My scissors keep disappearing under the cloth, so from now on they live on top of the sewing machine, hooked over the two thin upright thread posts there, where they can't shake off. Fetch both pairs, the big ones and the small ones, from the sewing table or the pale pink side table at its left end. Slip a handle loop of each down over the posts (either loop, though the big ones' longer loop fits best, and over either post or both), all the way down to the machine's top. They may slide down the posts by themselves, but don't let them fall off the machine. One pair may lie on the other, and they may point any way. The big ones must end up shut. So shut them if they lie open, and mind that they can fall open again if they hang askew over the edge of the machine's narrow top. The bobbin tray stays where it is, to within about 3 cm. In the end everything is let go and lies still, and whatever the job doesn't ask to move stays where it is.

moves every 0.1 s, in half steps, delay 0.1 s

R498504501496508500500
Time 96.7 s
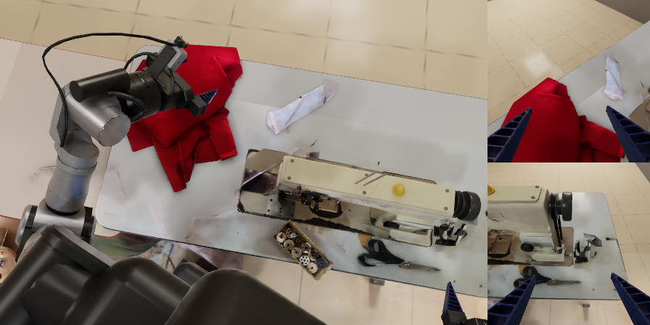C577 R619700226513558580599498485104e580612129 L477699342560557556568500427104e409687254

R495508503492516502500
R484516508484528504491
R482522509480538505491
R469530514476546510486
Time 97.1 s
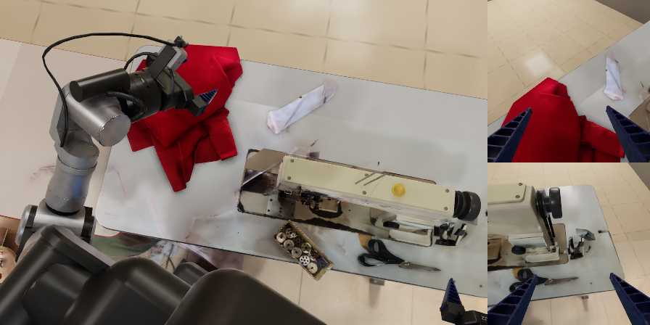C577 R620701227527565571594497466096e584606136 L477699342560557556568500427104e409687254

R465538511471554514491e549496574
R459542512470558520487e554530571
R456542511470558524491e558550578
R457536517475554526486
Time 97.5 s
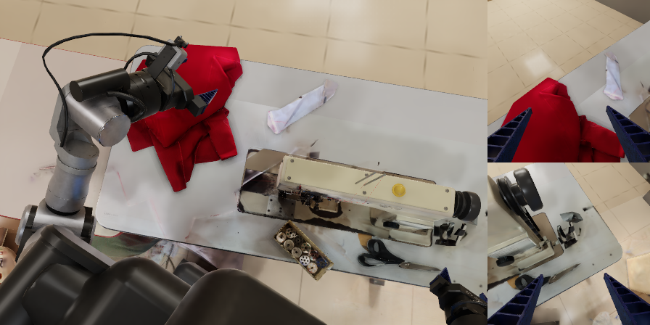C577 R615709228542581542573497432080e593606151 L477699342560557556568500427104e409687254

R468526525480550523490
R478524522485552523486
R478526522488552524491
R480528522490552525487
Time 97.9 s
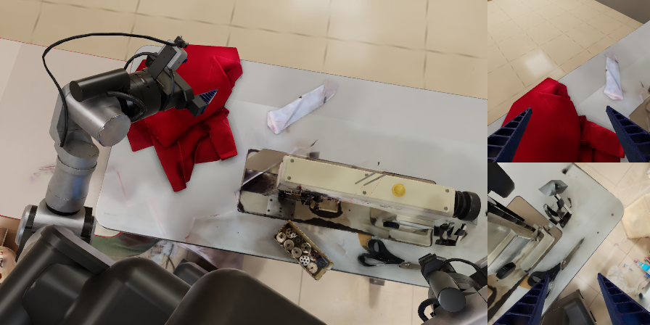C577 R608715231536592515543498410064e600616167 L477699342560557556568500427104e409687254

R480528522493552526491e508516563
R480528519496552527486e504512552
R481528516497552529491
R481546516499550530489
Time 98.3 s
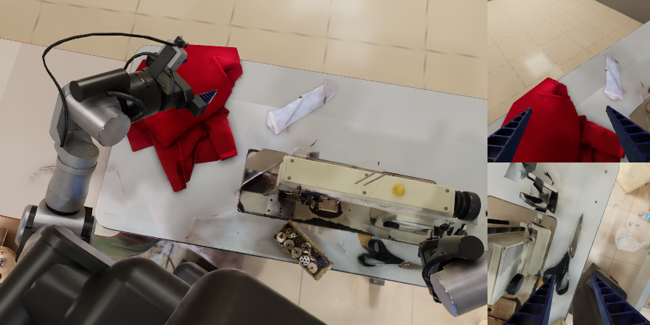C577 R602721234518598500507499400048e601621177 L477699342560557556568500427104e409687254

R486562516502550526493
R491574509501540520494
R496576506503530514500
R498562501503520510500
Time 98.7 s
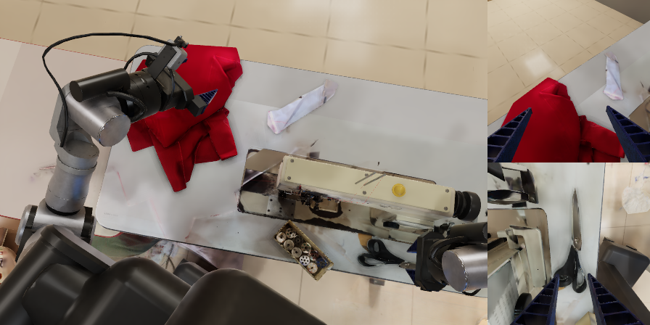C577 R600735238503600500478501402040e601628182 L477699342560557556568500427104e409687254

R501548497501514506500
R500526500500506504500
R498510496
hold
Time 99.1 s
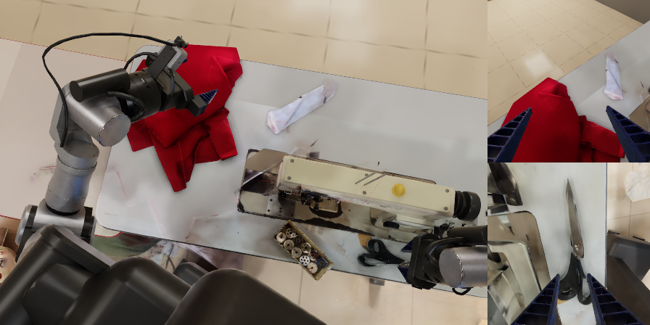C577 R600741238500600500473500404040e601633183 L477699342560557556568500427104e409687254

hold
hold
R492516497
R487530497
R488536495
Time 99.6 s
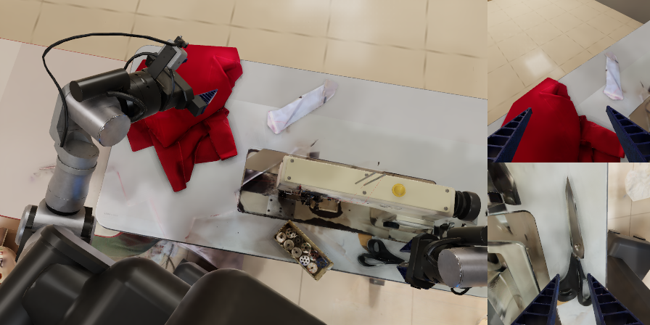C577 R599744238500600500473500404040e601634183 L477699342560557556568500427104e409687254

R496532496
R499524498
R500520500
R502510499499500498460
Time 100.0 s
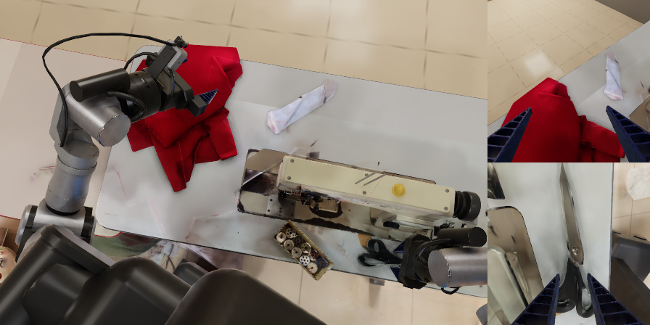C577 R598749237500600500472500404040e601637185 L477699342560557556568500427104e409687254

R500504500500498500460e499494507
R499504498500498500474e501492506
R500504496500500500475
R500504496500500500475
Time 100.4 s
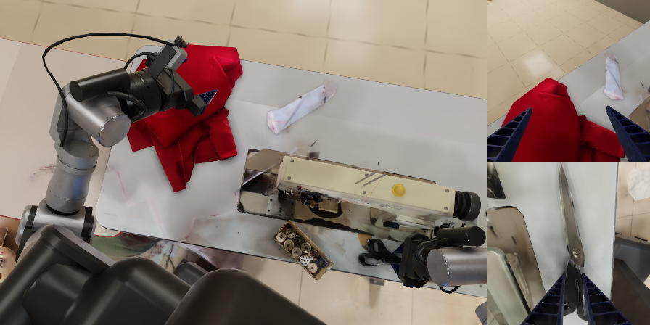C577 R598749238500600501473501404025e600636186 L477699342560557556568500427104e409687254

R500504496499500498475
R500504496
R500504496
R500504496
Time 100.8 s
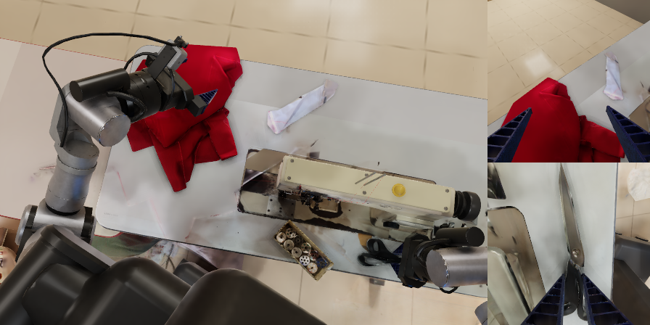C577 R598749238500600501473501404025e601635185 L477699342560557556568500427104e409687254

R500504496
R500504496
R500504496
R500504496
R500504496
R500504496
R500504496
R500504496
R500504496
R500504496
R498484492
R495464487498498501490
R497430486500494500490
R494408488502492499490
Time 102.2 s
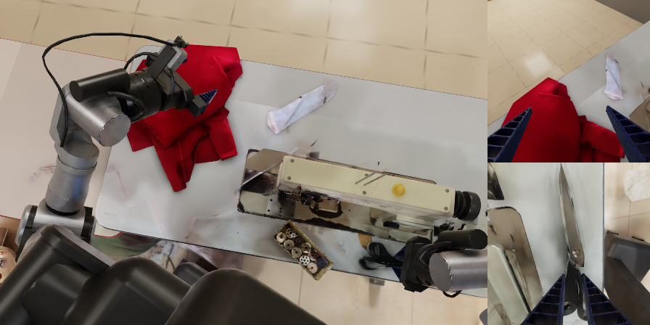C577 R597742234500600499474499403025e601631182 L477699342560557556568500427104e409687254

R491390491502484499490
R486380494500476500490
R483372506502460499490
R481368516504448498490
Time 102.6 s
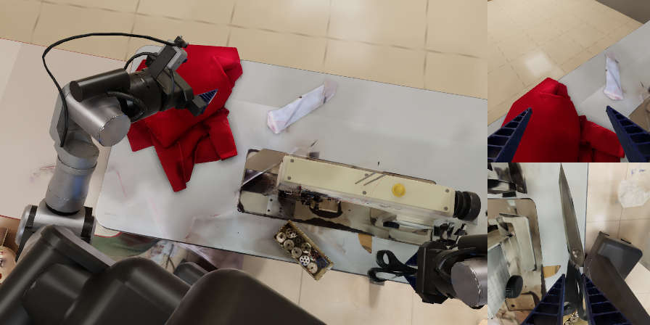C577 R595719232500600499492499400025e601619176 L477699342560557556568500427104e409687254

R481366521504444498490
R483368520503442496490
R483368520503442496490
R480368519503442496490e486446507
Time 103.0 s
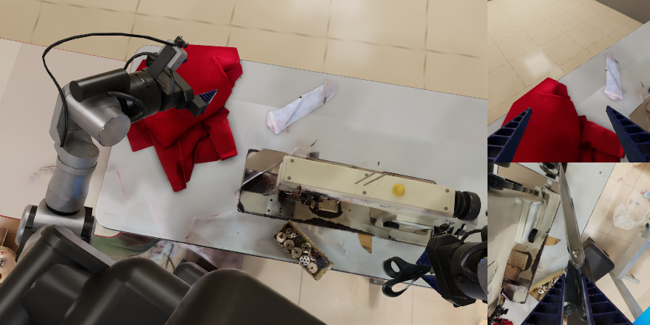C577 R591692235501600499535499406025e599609175 L477699342560557556568500427104e409687254

R479378524505442497490e485448514
R480392526503440496490
R475414531502440499490
R469428536502438499490
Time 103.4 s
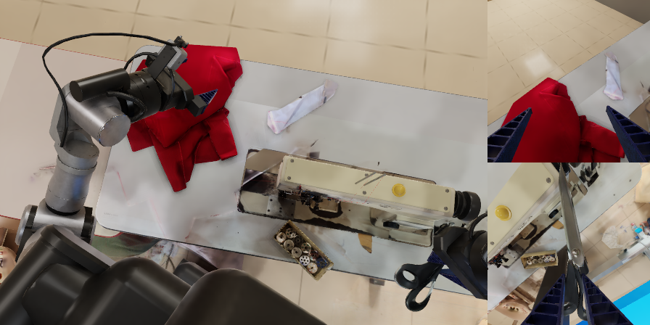C577 R586670239502600502572500430025e597601179 L477699342560557556568500427104e409687254

R468448539502438499490e483466542
R464460543502438499490e480464544
R467474541499442498490
R463480541500440500490
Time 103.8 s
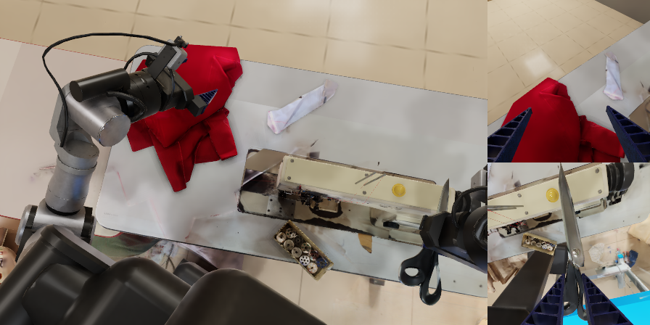C577 R579662247501600502595500469025e594597189 L477699342560557556568500427104e409687254

R462482544500438500490
R460482545500438500490e473478549
R460484545500440500490e469474549
R464484543499440498490
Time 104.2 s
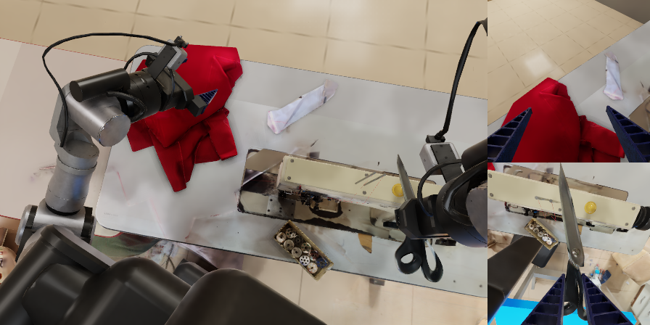C577 R570659256500600502599500515025e590594199 L477699342560557556568500427104e409687254

R464484543499440498490
R463484546499440498490
R463484546500440500490
R460484545502438499490e461478538
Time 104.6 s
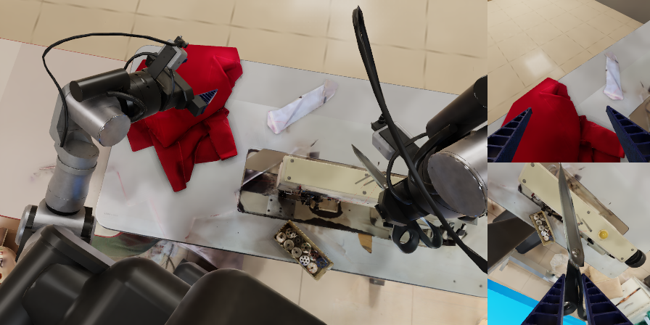C577 R563657265499600500582500557025e584592209 L477699342560557556568500427104e409687254

R458496546502442499490e458478537
R456508547501444497490
R456522542499452498490
R456528540500460500490
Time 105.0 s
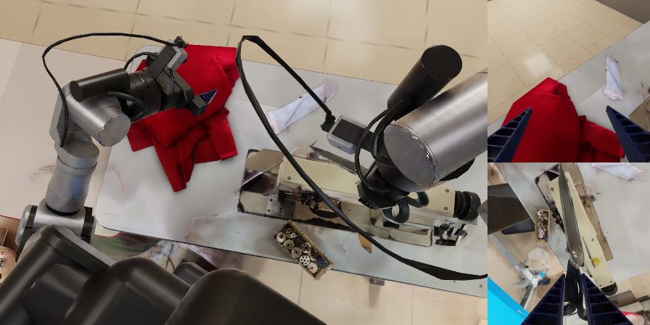C577 R553658274500600500552499586025e577591217 L477699342560557556568500427104e409687254

R466524531500472500490
R473518523500480500490e477494516
R487508513502490499490e485488505
R500500504
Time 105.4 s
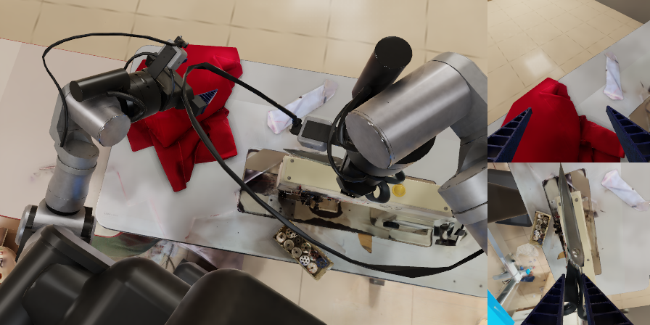C577 R548662278500600500538500593025e573592222 L477699342560557556568500427104e409687254

hold
hold
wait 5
R501510497
R500518496
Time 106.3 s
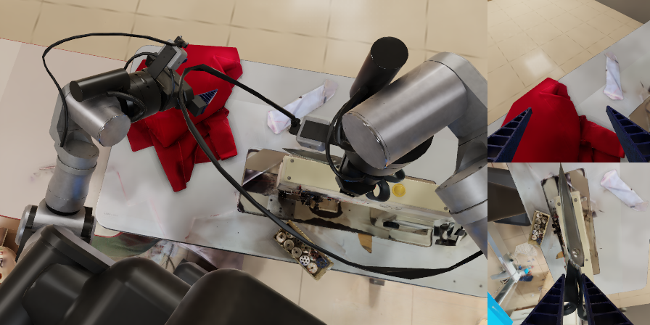C577 R548662278501600501538499593025e573591221 L477699342560557556568500427104e409687254

R499522494
R500520496
R501522497
R502522499
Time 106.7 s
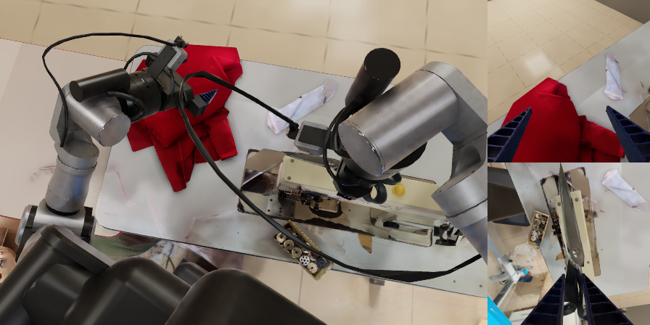C577 R548666278501600501538499593025e574593221 L477699342560557556568500427104e409687254

R500526500
R499530498
R498542496
R498552496
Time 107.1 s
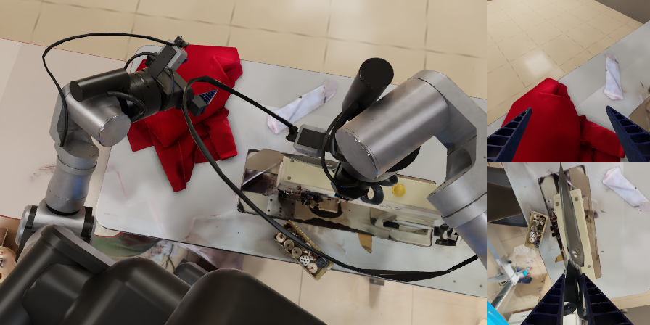C577 R548672278501600502538498592025e575595222 L477699342560557556568500427104e409687254

R498558496
R498560496
R498560496
R498558496
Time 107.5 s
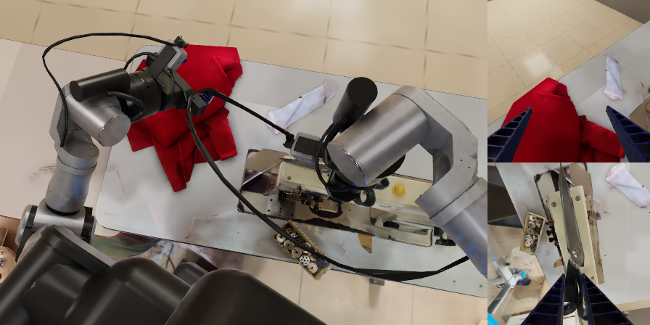C577 R548683278501600502538498592025e576599224 L477699342560557556568500427104e409687254

R498554496
R498548496
R498536496
R498526496
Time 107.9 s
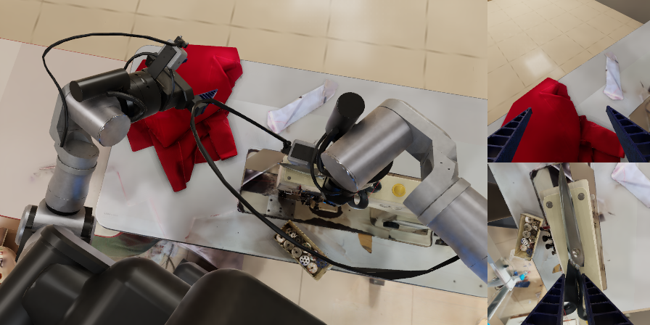C577 R548692278501600501538499592025e577603225 L477699342560557556568500427104e409687254

R496514497
R496508497
R497504499
R499504498
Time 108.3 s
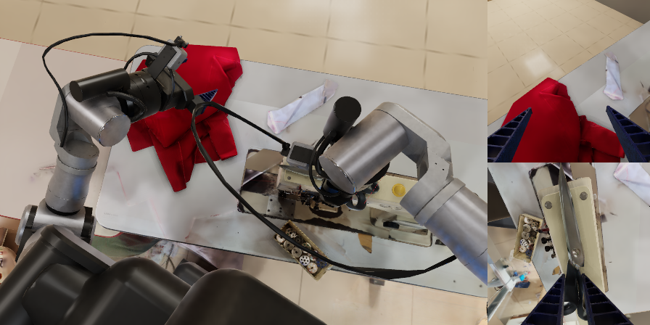C577 R548694278501600501538499592025e577604226 L477699342560557556568500427104e409687254

hold
hold
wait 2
R500500500501500502519
R500500500501500502519
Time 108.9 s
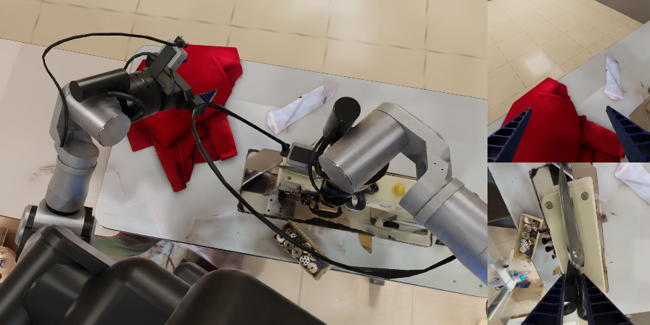C577 R548694278500600501538499593027e577604226 L477699342560557556568500427104e409687254

R500498500500500500517
hold
hold
hold
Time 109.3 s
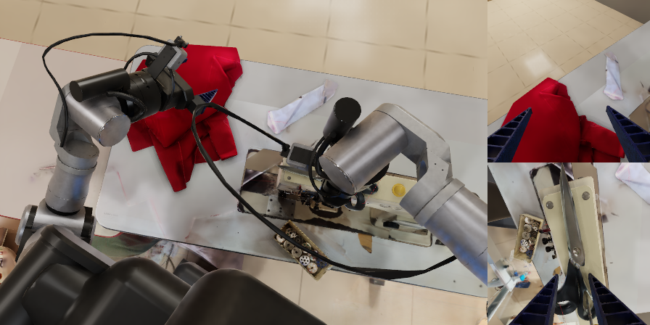C577 R548694278500600501538499593043e577603225 L477699342560557556568500427104e409687253

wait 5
R499482498 L480506497497492504500
R499462498 L462514492493484508500
R498436492501502502500 L432524485488474511500
R499420485501506502500 L410530481484466513500
R506420454503518505500 L387538476479458515500
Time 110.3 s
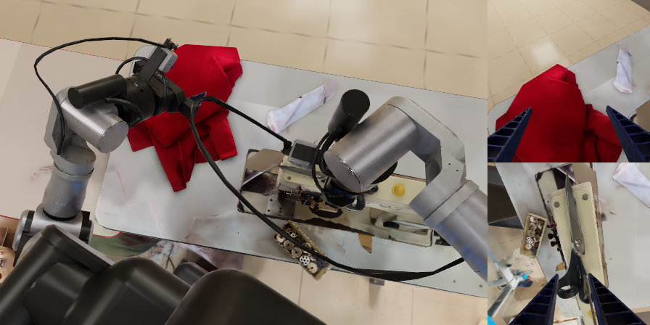C577 R548682276499600501540500592043e579599220 L464704340545566560580500440104e407687250

R515432427504528507500 L381540473475454517500
R532446408505536509500 L376540473473452514500
R541454403507542510500 L377540475472452512500
R567476412509548509505 L375542474471450510500
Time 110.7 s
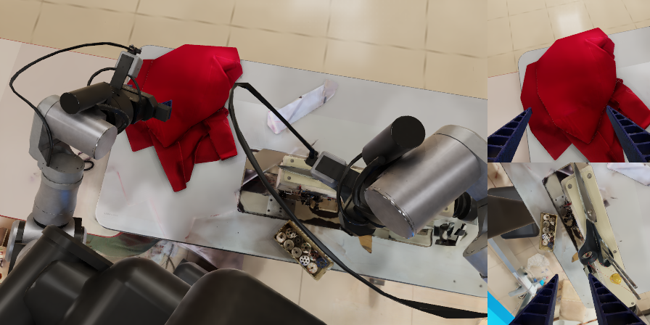C577 R554670259493600505563500578043e587593202 L439712334517581557596500471104e403686247

R586494423509550509505 L376542471470450506500e459472503
R604512431508550507507 L383538468470448502500e452468507
R610520438508550507505 L386536466470446502500
R605524442508550507507 L401532465472444498500
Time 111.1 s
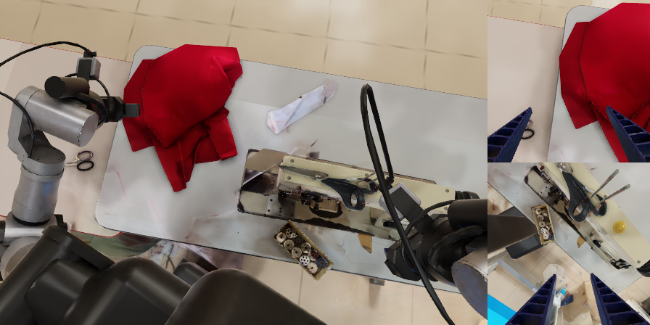C577 R574670245492598516586499550051e594596176 L415720328497592540600500509104e398682248

R600524445508548507505 L409528467476442497500e475478508
R584520453506540504505 L423522467478440493500e470474506
R574516460505534502500 L425520462480440492500
R553512471505526502500 L436518463484442490500
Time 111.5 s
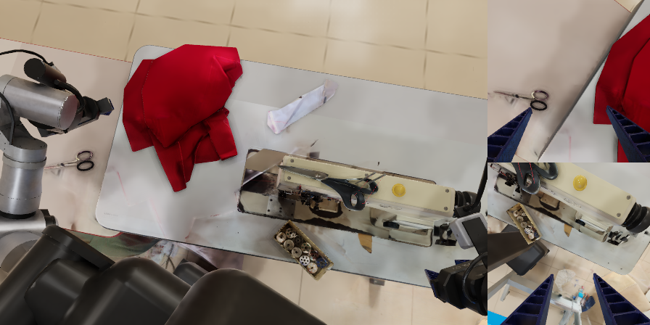C577 R592673236495597523597500523057e594600159 L400725321488597522586499550104e393678250

R540510477505520502500 L441514463484442490500e462466495
R521506487503510501500 L444512461486440489500e464466491
R508504494 L444512461488440490500
R502504499 L447514462491440487500
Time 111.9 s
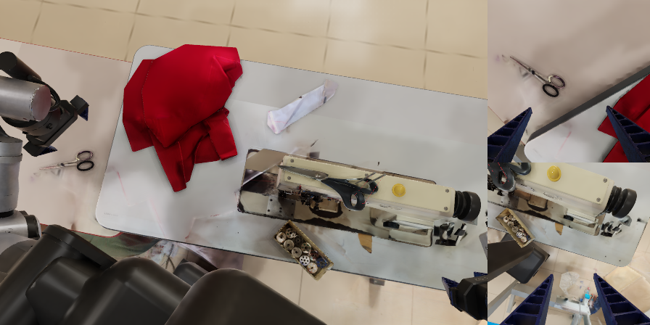C577 R597674233496596526599500515057e593602154 L388728313490599507557500582104e388673248

R502504499 L449512461492440484500e482484482
R502504499 L449516461492438484500e479480477
L446518465495440485500
L459546472497442481500
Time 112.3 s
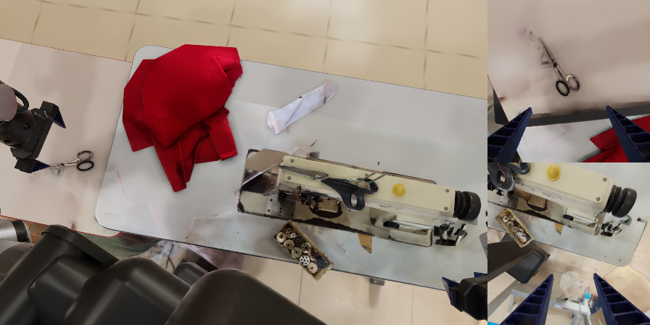C577 R597674233496596526599500515057e593602154 L379731306500600500517500599104e386671244

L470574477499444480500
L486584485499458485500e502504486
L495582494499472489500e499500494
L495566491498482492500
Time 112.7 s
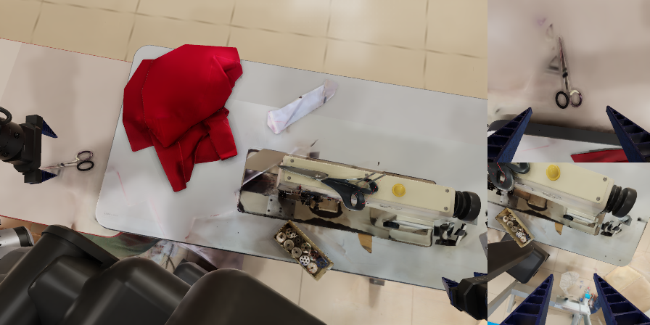C577 R597675233496596526599500515057e593602154 L375746304511599502486499599104e387673242

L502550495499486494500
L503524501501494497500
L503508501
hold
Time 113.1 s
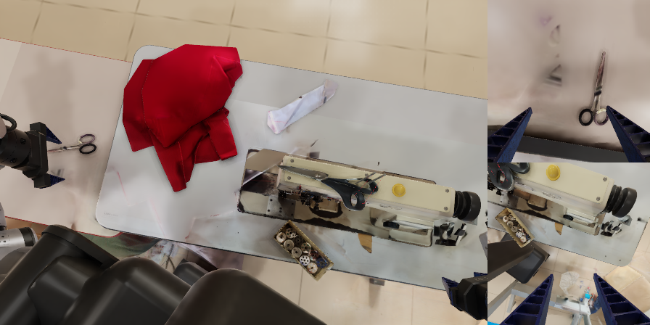C577 R597675233496596526599500515057e593602154 L375752303513599503481500598104e388674242

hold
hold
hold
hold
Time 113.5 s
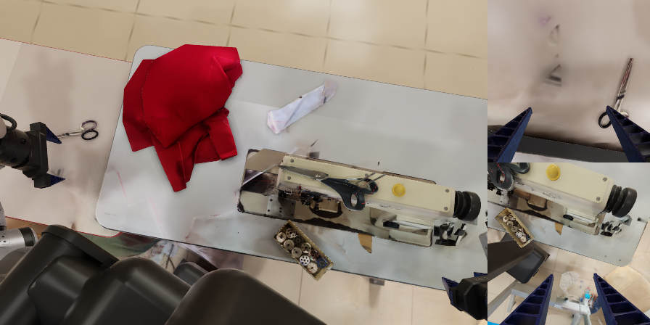C577 R597675233496596526599500515057e593602154 L375752303513599503481500598104e388674243

L502500517498498501487
L503500532499498503487
L506498560500500504467
L506500573498498505473
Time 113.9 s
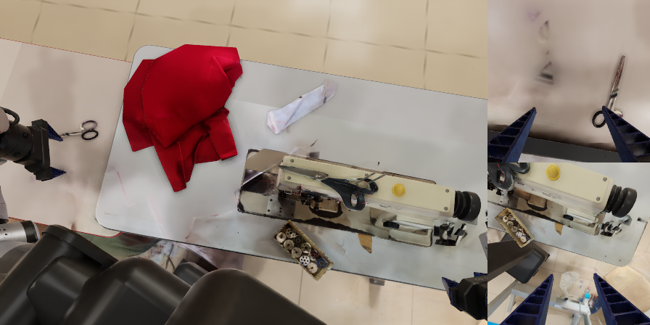C577 R597675233496596526599500515057e593602154 L375752309512599502480500598081e389674249

L507498580499498507464
L506500569498498505477
L507500553497498504477
L504498538497498504488
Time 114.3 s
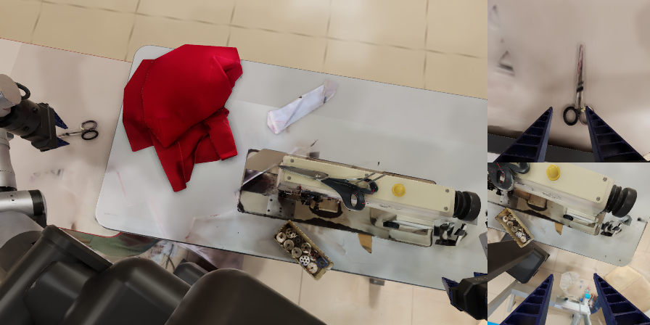C577 R597675233496596526599500515057e593602154 L377752324508600502479500598041e392671261

L501500520499500503493
L499498507
hold
hold
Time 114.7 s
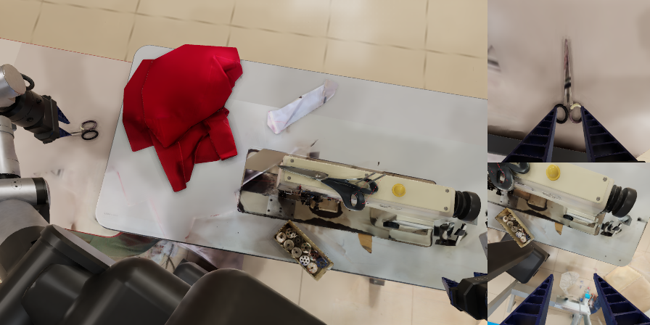C577 R597675233496596526599500515057e593602154 L377752326507600502479500598034e393670266

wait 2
L496516497
L494532496
L498536496
L501532497
L502524499
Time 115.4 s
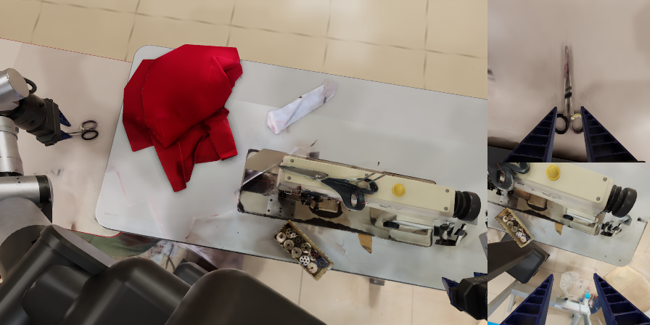C577 R597675233496596526599500515057e593602154 L376758326506600502479500598034e394670267

L501518497
L502510499500500500466
L502506499500500500466
L503502501500500500479
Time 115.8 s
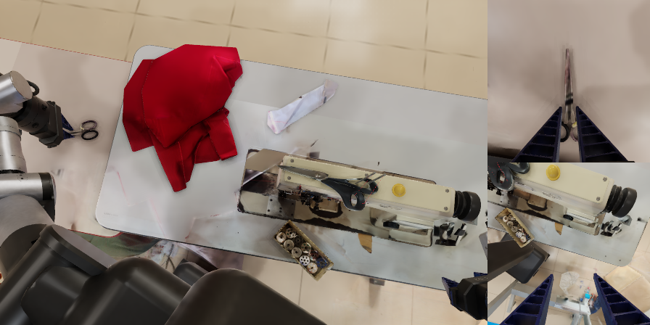C577 R597675233496596526599500515057e593602154 L376760325506600501479500598011e395670268

L503502501500500500490
L503502501500500500490
L503502501500500500490
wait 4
L502482499
L502462499
L496428502
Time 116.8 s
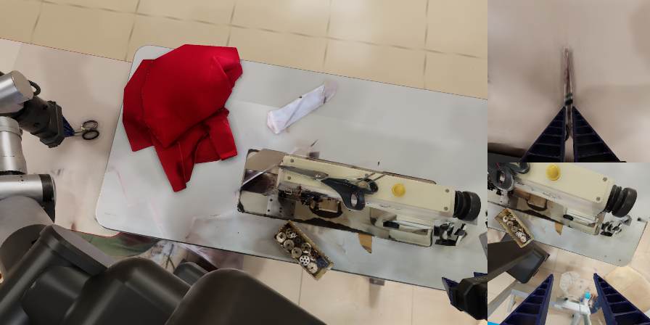C577 R597675233496596526599500515057e593602154 L377757325507600501479501598010e394670267

L495408503
L508394503503504501490
L525392496
L559406488503508501490
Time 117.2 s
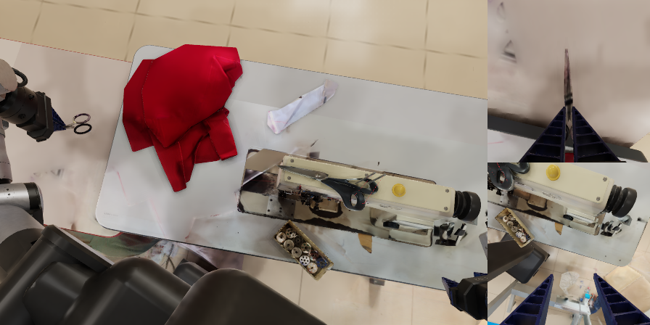C577 R597675233496596526599500515057e593602154 L380738324507600500479501598010e389668261

L584422480503510501490e477494464
L603436473502512499490e479492468
L600442467499514503490
L607446468501514502490
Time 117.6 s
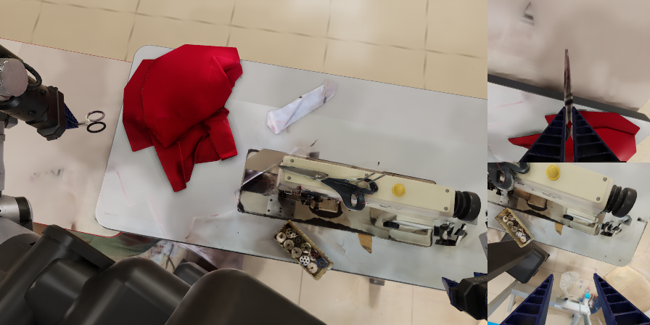C577 R597675233496596526599500515057e593602154 L399724319508600500485501599010e386667257

L610444469503514501490e481472503
L604444467501514502490e477458516
L603446468501514502490
L606446471501514502490
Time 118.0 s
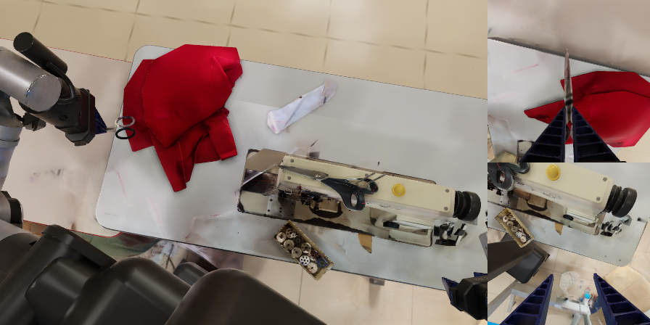C577 R597675233496596526599500515057e593602154 L422714313509600500492501600010e384662260

L608444470501514502490e502456557
L608444470501514502490e511452566
L608446470503514501490
L609446472502514499490
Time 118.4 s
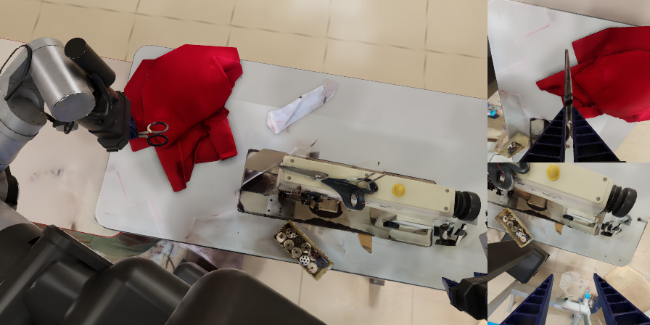C577 R597675233496596526599500515057e593602154 L445703306509600499499501600010e388654272

L608444470502514499490e548442586
L608444470503514501490e558432587
L606444471504514503490
L609444472503514501490
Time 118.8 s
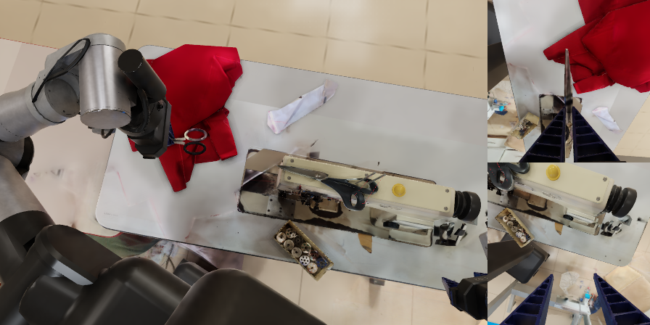C577 R597675233496596526599500515057e593602154 L468692300509600499507501600010e401645289

L609444472502512499490e609458568
L609444472500512500490e609444557
L610442473503512501490
L612442473503510501490
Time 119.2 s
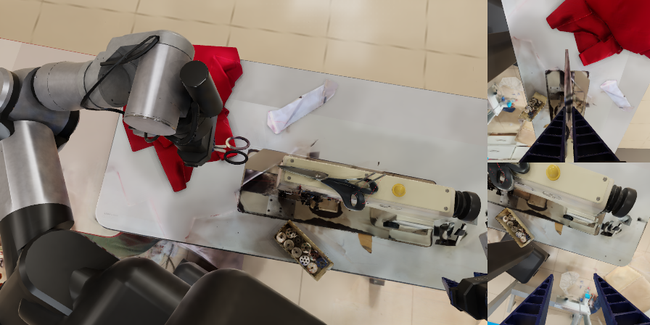C577 R597675233496596526599500515057e593602154 L491681293509600498515500599010e423637300

L609444472500510500490
L610444473500510500490
L610444473500510500490e611436493
L610442473502510499490
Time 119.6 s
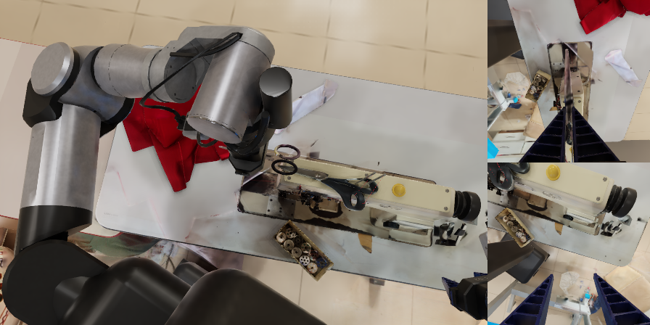C577 R597675233496596526599500515057e593602154 L514670286509600497523501597010e448628302

L610442473502508499490
L607454473500506500490
L606464475500506500490e590440452
L589490482e570450456
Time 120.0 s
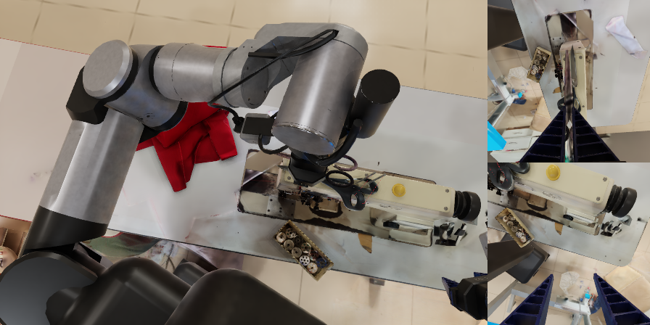C577 R597675233496596526599500515057e593602154 L537661280510599496530501595010e468618296

L578508490
L555518494
L540514495
L518506500e510482488
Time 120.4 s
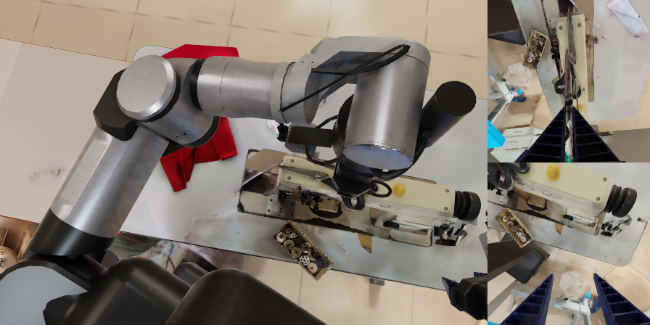C577 R597675233496596526599500515057e593602154 L549663278510599497530500596010e478613289

L505500502e498482496
L498498510
L498500505
hold
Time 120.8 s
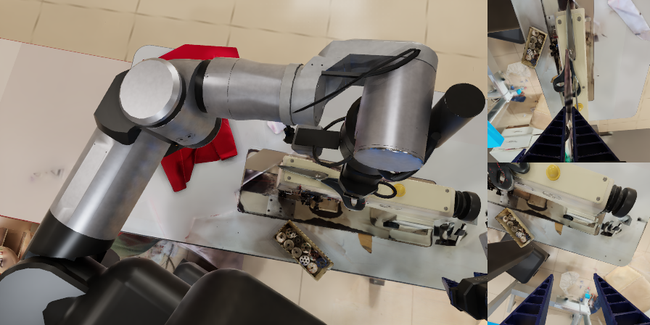C577 R597675233496596526599500515057e593602154 L550663277510599497529500596010e479612288

hold
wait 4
L496508500
L491516500
L493520499
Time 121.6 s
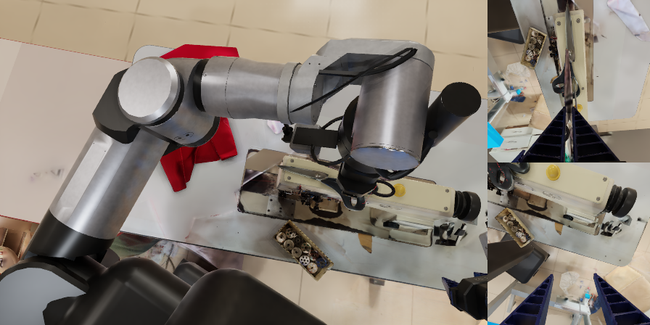C577 R597675233496596526599500515057e593602154 L549665278510599497529500596010e478612289

L497520499e490488503
L499520498e492484502
L499520503
L500528500
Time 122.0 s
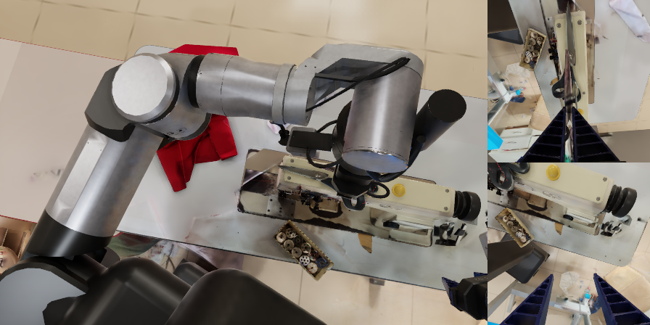C577 R597675233496596526599500515057e593602154 L549669278510599497529500596010e477612290

L500534500
L499546498502500504491
L499556498e506514499
L498562496501502506490e510516497
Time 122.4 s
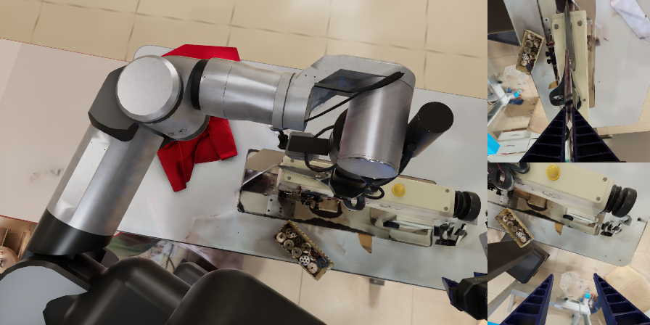C577 R597675233496596526599500515057e593602154 L549677278509600498529500596010e477615291

L497560499502500508490
L500556500501500506490
L500552500
L500540500
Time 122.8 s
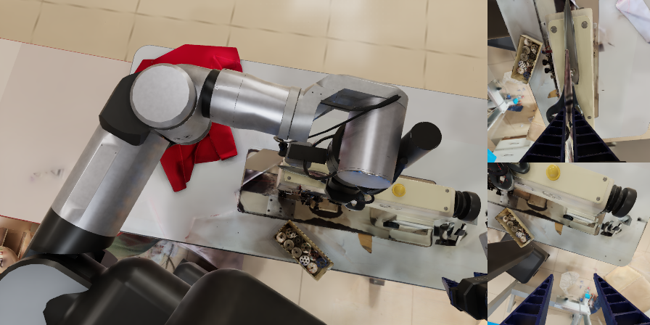C577 R597675233496596526599500515057e593602154 L549689278505600499530500595010e478619290

L499528498
L501512497
L501504497
hold
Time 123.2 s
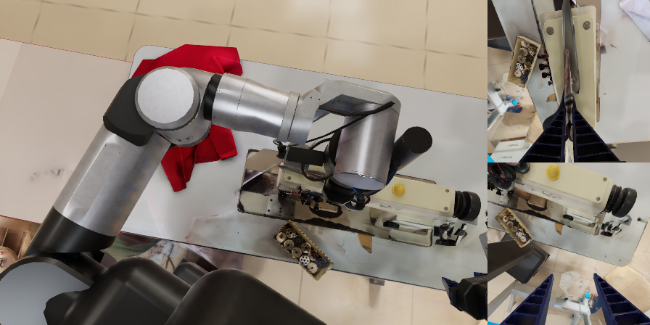C577 R597675233496596526599500515057e593602154 L549692278505600498530500595010e479621291

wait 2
L501500497501498502522
L500500500501498502522
L498500501500500500518
hold
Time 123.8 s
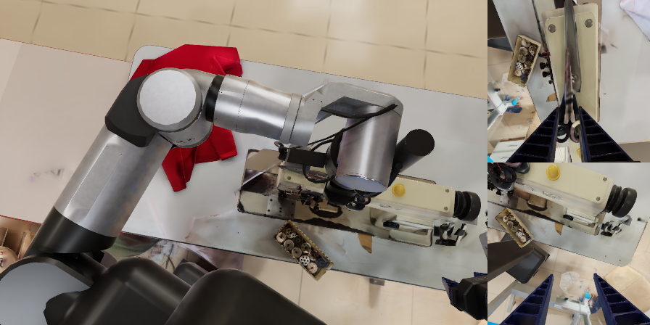C577 R597675233496596526599500515057e593602154 L549692278505600499529500596031e479621290

hold
hold
hold
L497482499
L496464500
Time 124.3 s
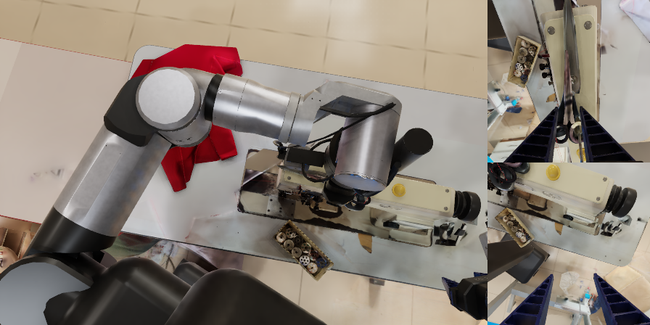C577 R597675233496596526599500515057e593602154 L548691278504600498529500596032e478620291

L474442506500500500506
L454432510500500500506
L429442516502500499515
L412458517502502499512
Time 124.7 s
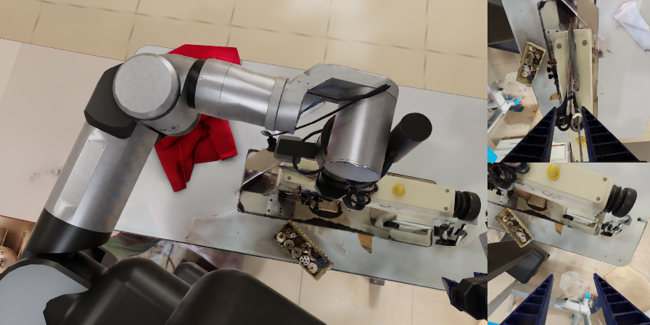C577 R597675233496596526599500515057e593602154 L540679280505600498528500596042e470615294

L412472517500502500514
L424476514500502500509
L444482508501502502509
L458486506501500502505
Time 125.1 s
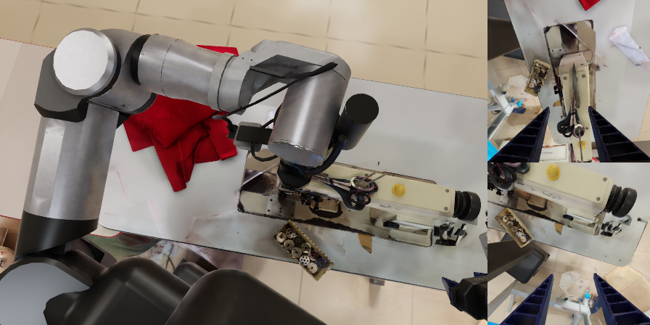C577 R597675233496596526599500515057e593602154 L524674283504600499530500596057e457612299

L479492504e477484503
L492498502e488488499
hold
hold
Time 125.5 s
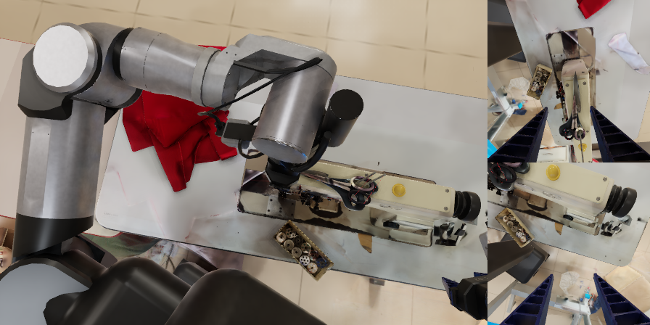C577 R597675233496596526599500515057e593602154 L522673283504600498529500596060e454610300

hold
hold
hold
hold
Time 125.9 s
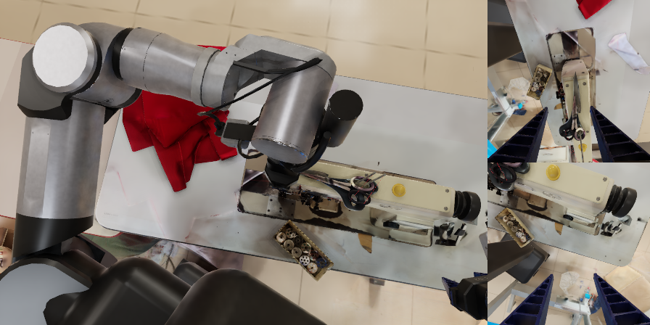C577 R597675233496596526599500515057e593602154 L522674283504600499529500596060e454610300

hold
hold
hold
hold
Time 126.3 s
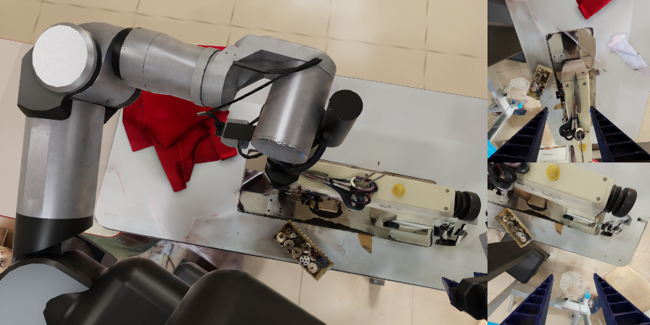C577 R597675233496596526599500515057e593602154 L522674283504600499529500596060e454610300

hold
hold
hold
hold
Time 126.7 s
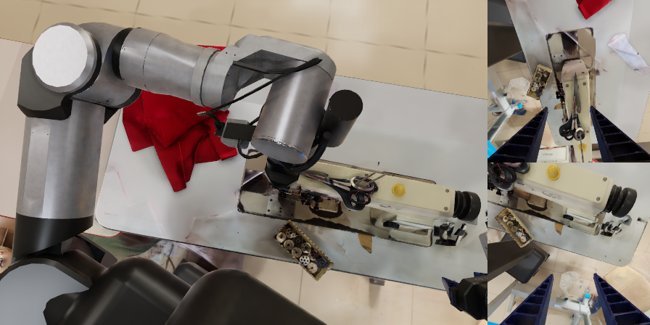C577 R597675233496596526599500515057e593602154 L522674283504600499529500596060e454610300

done
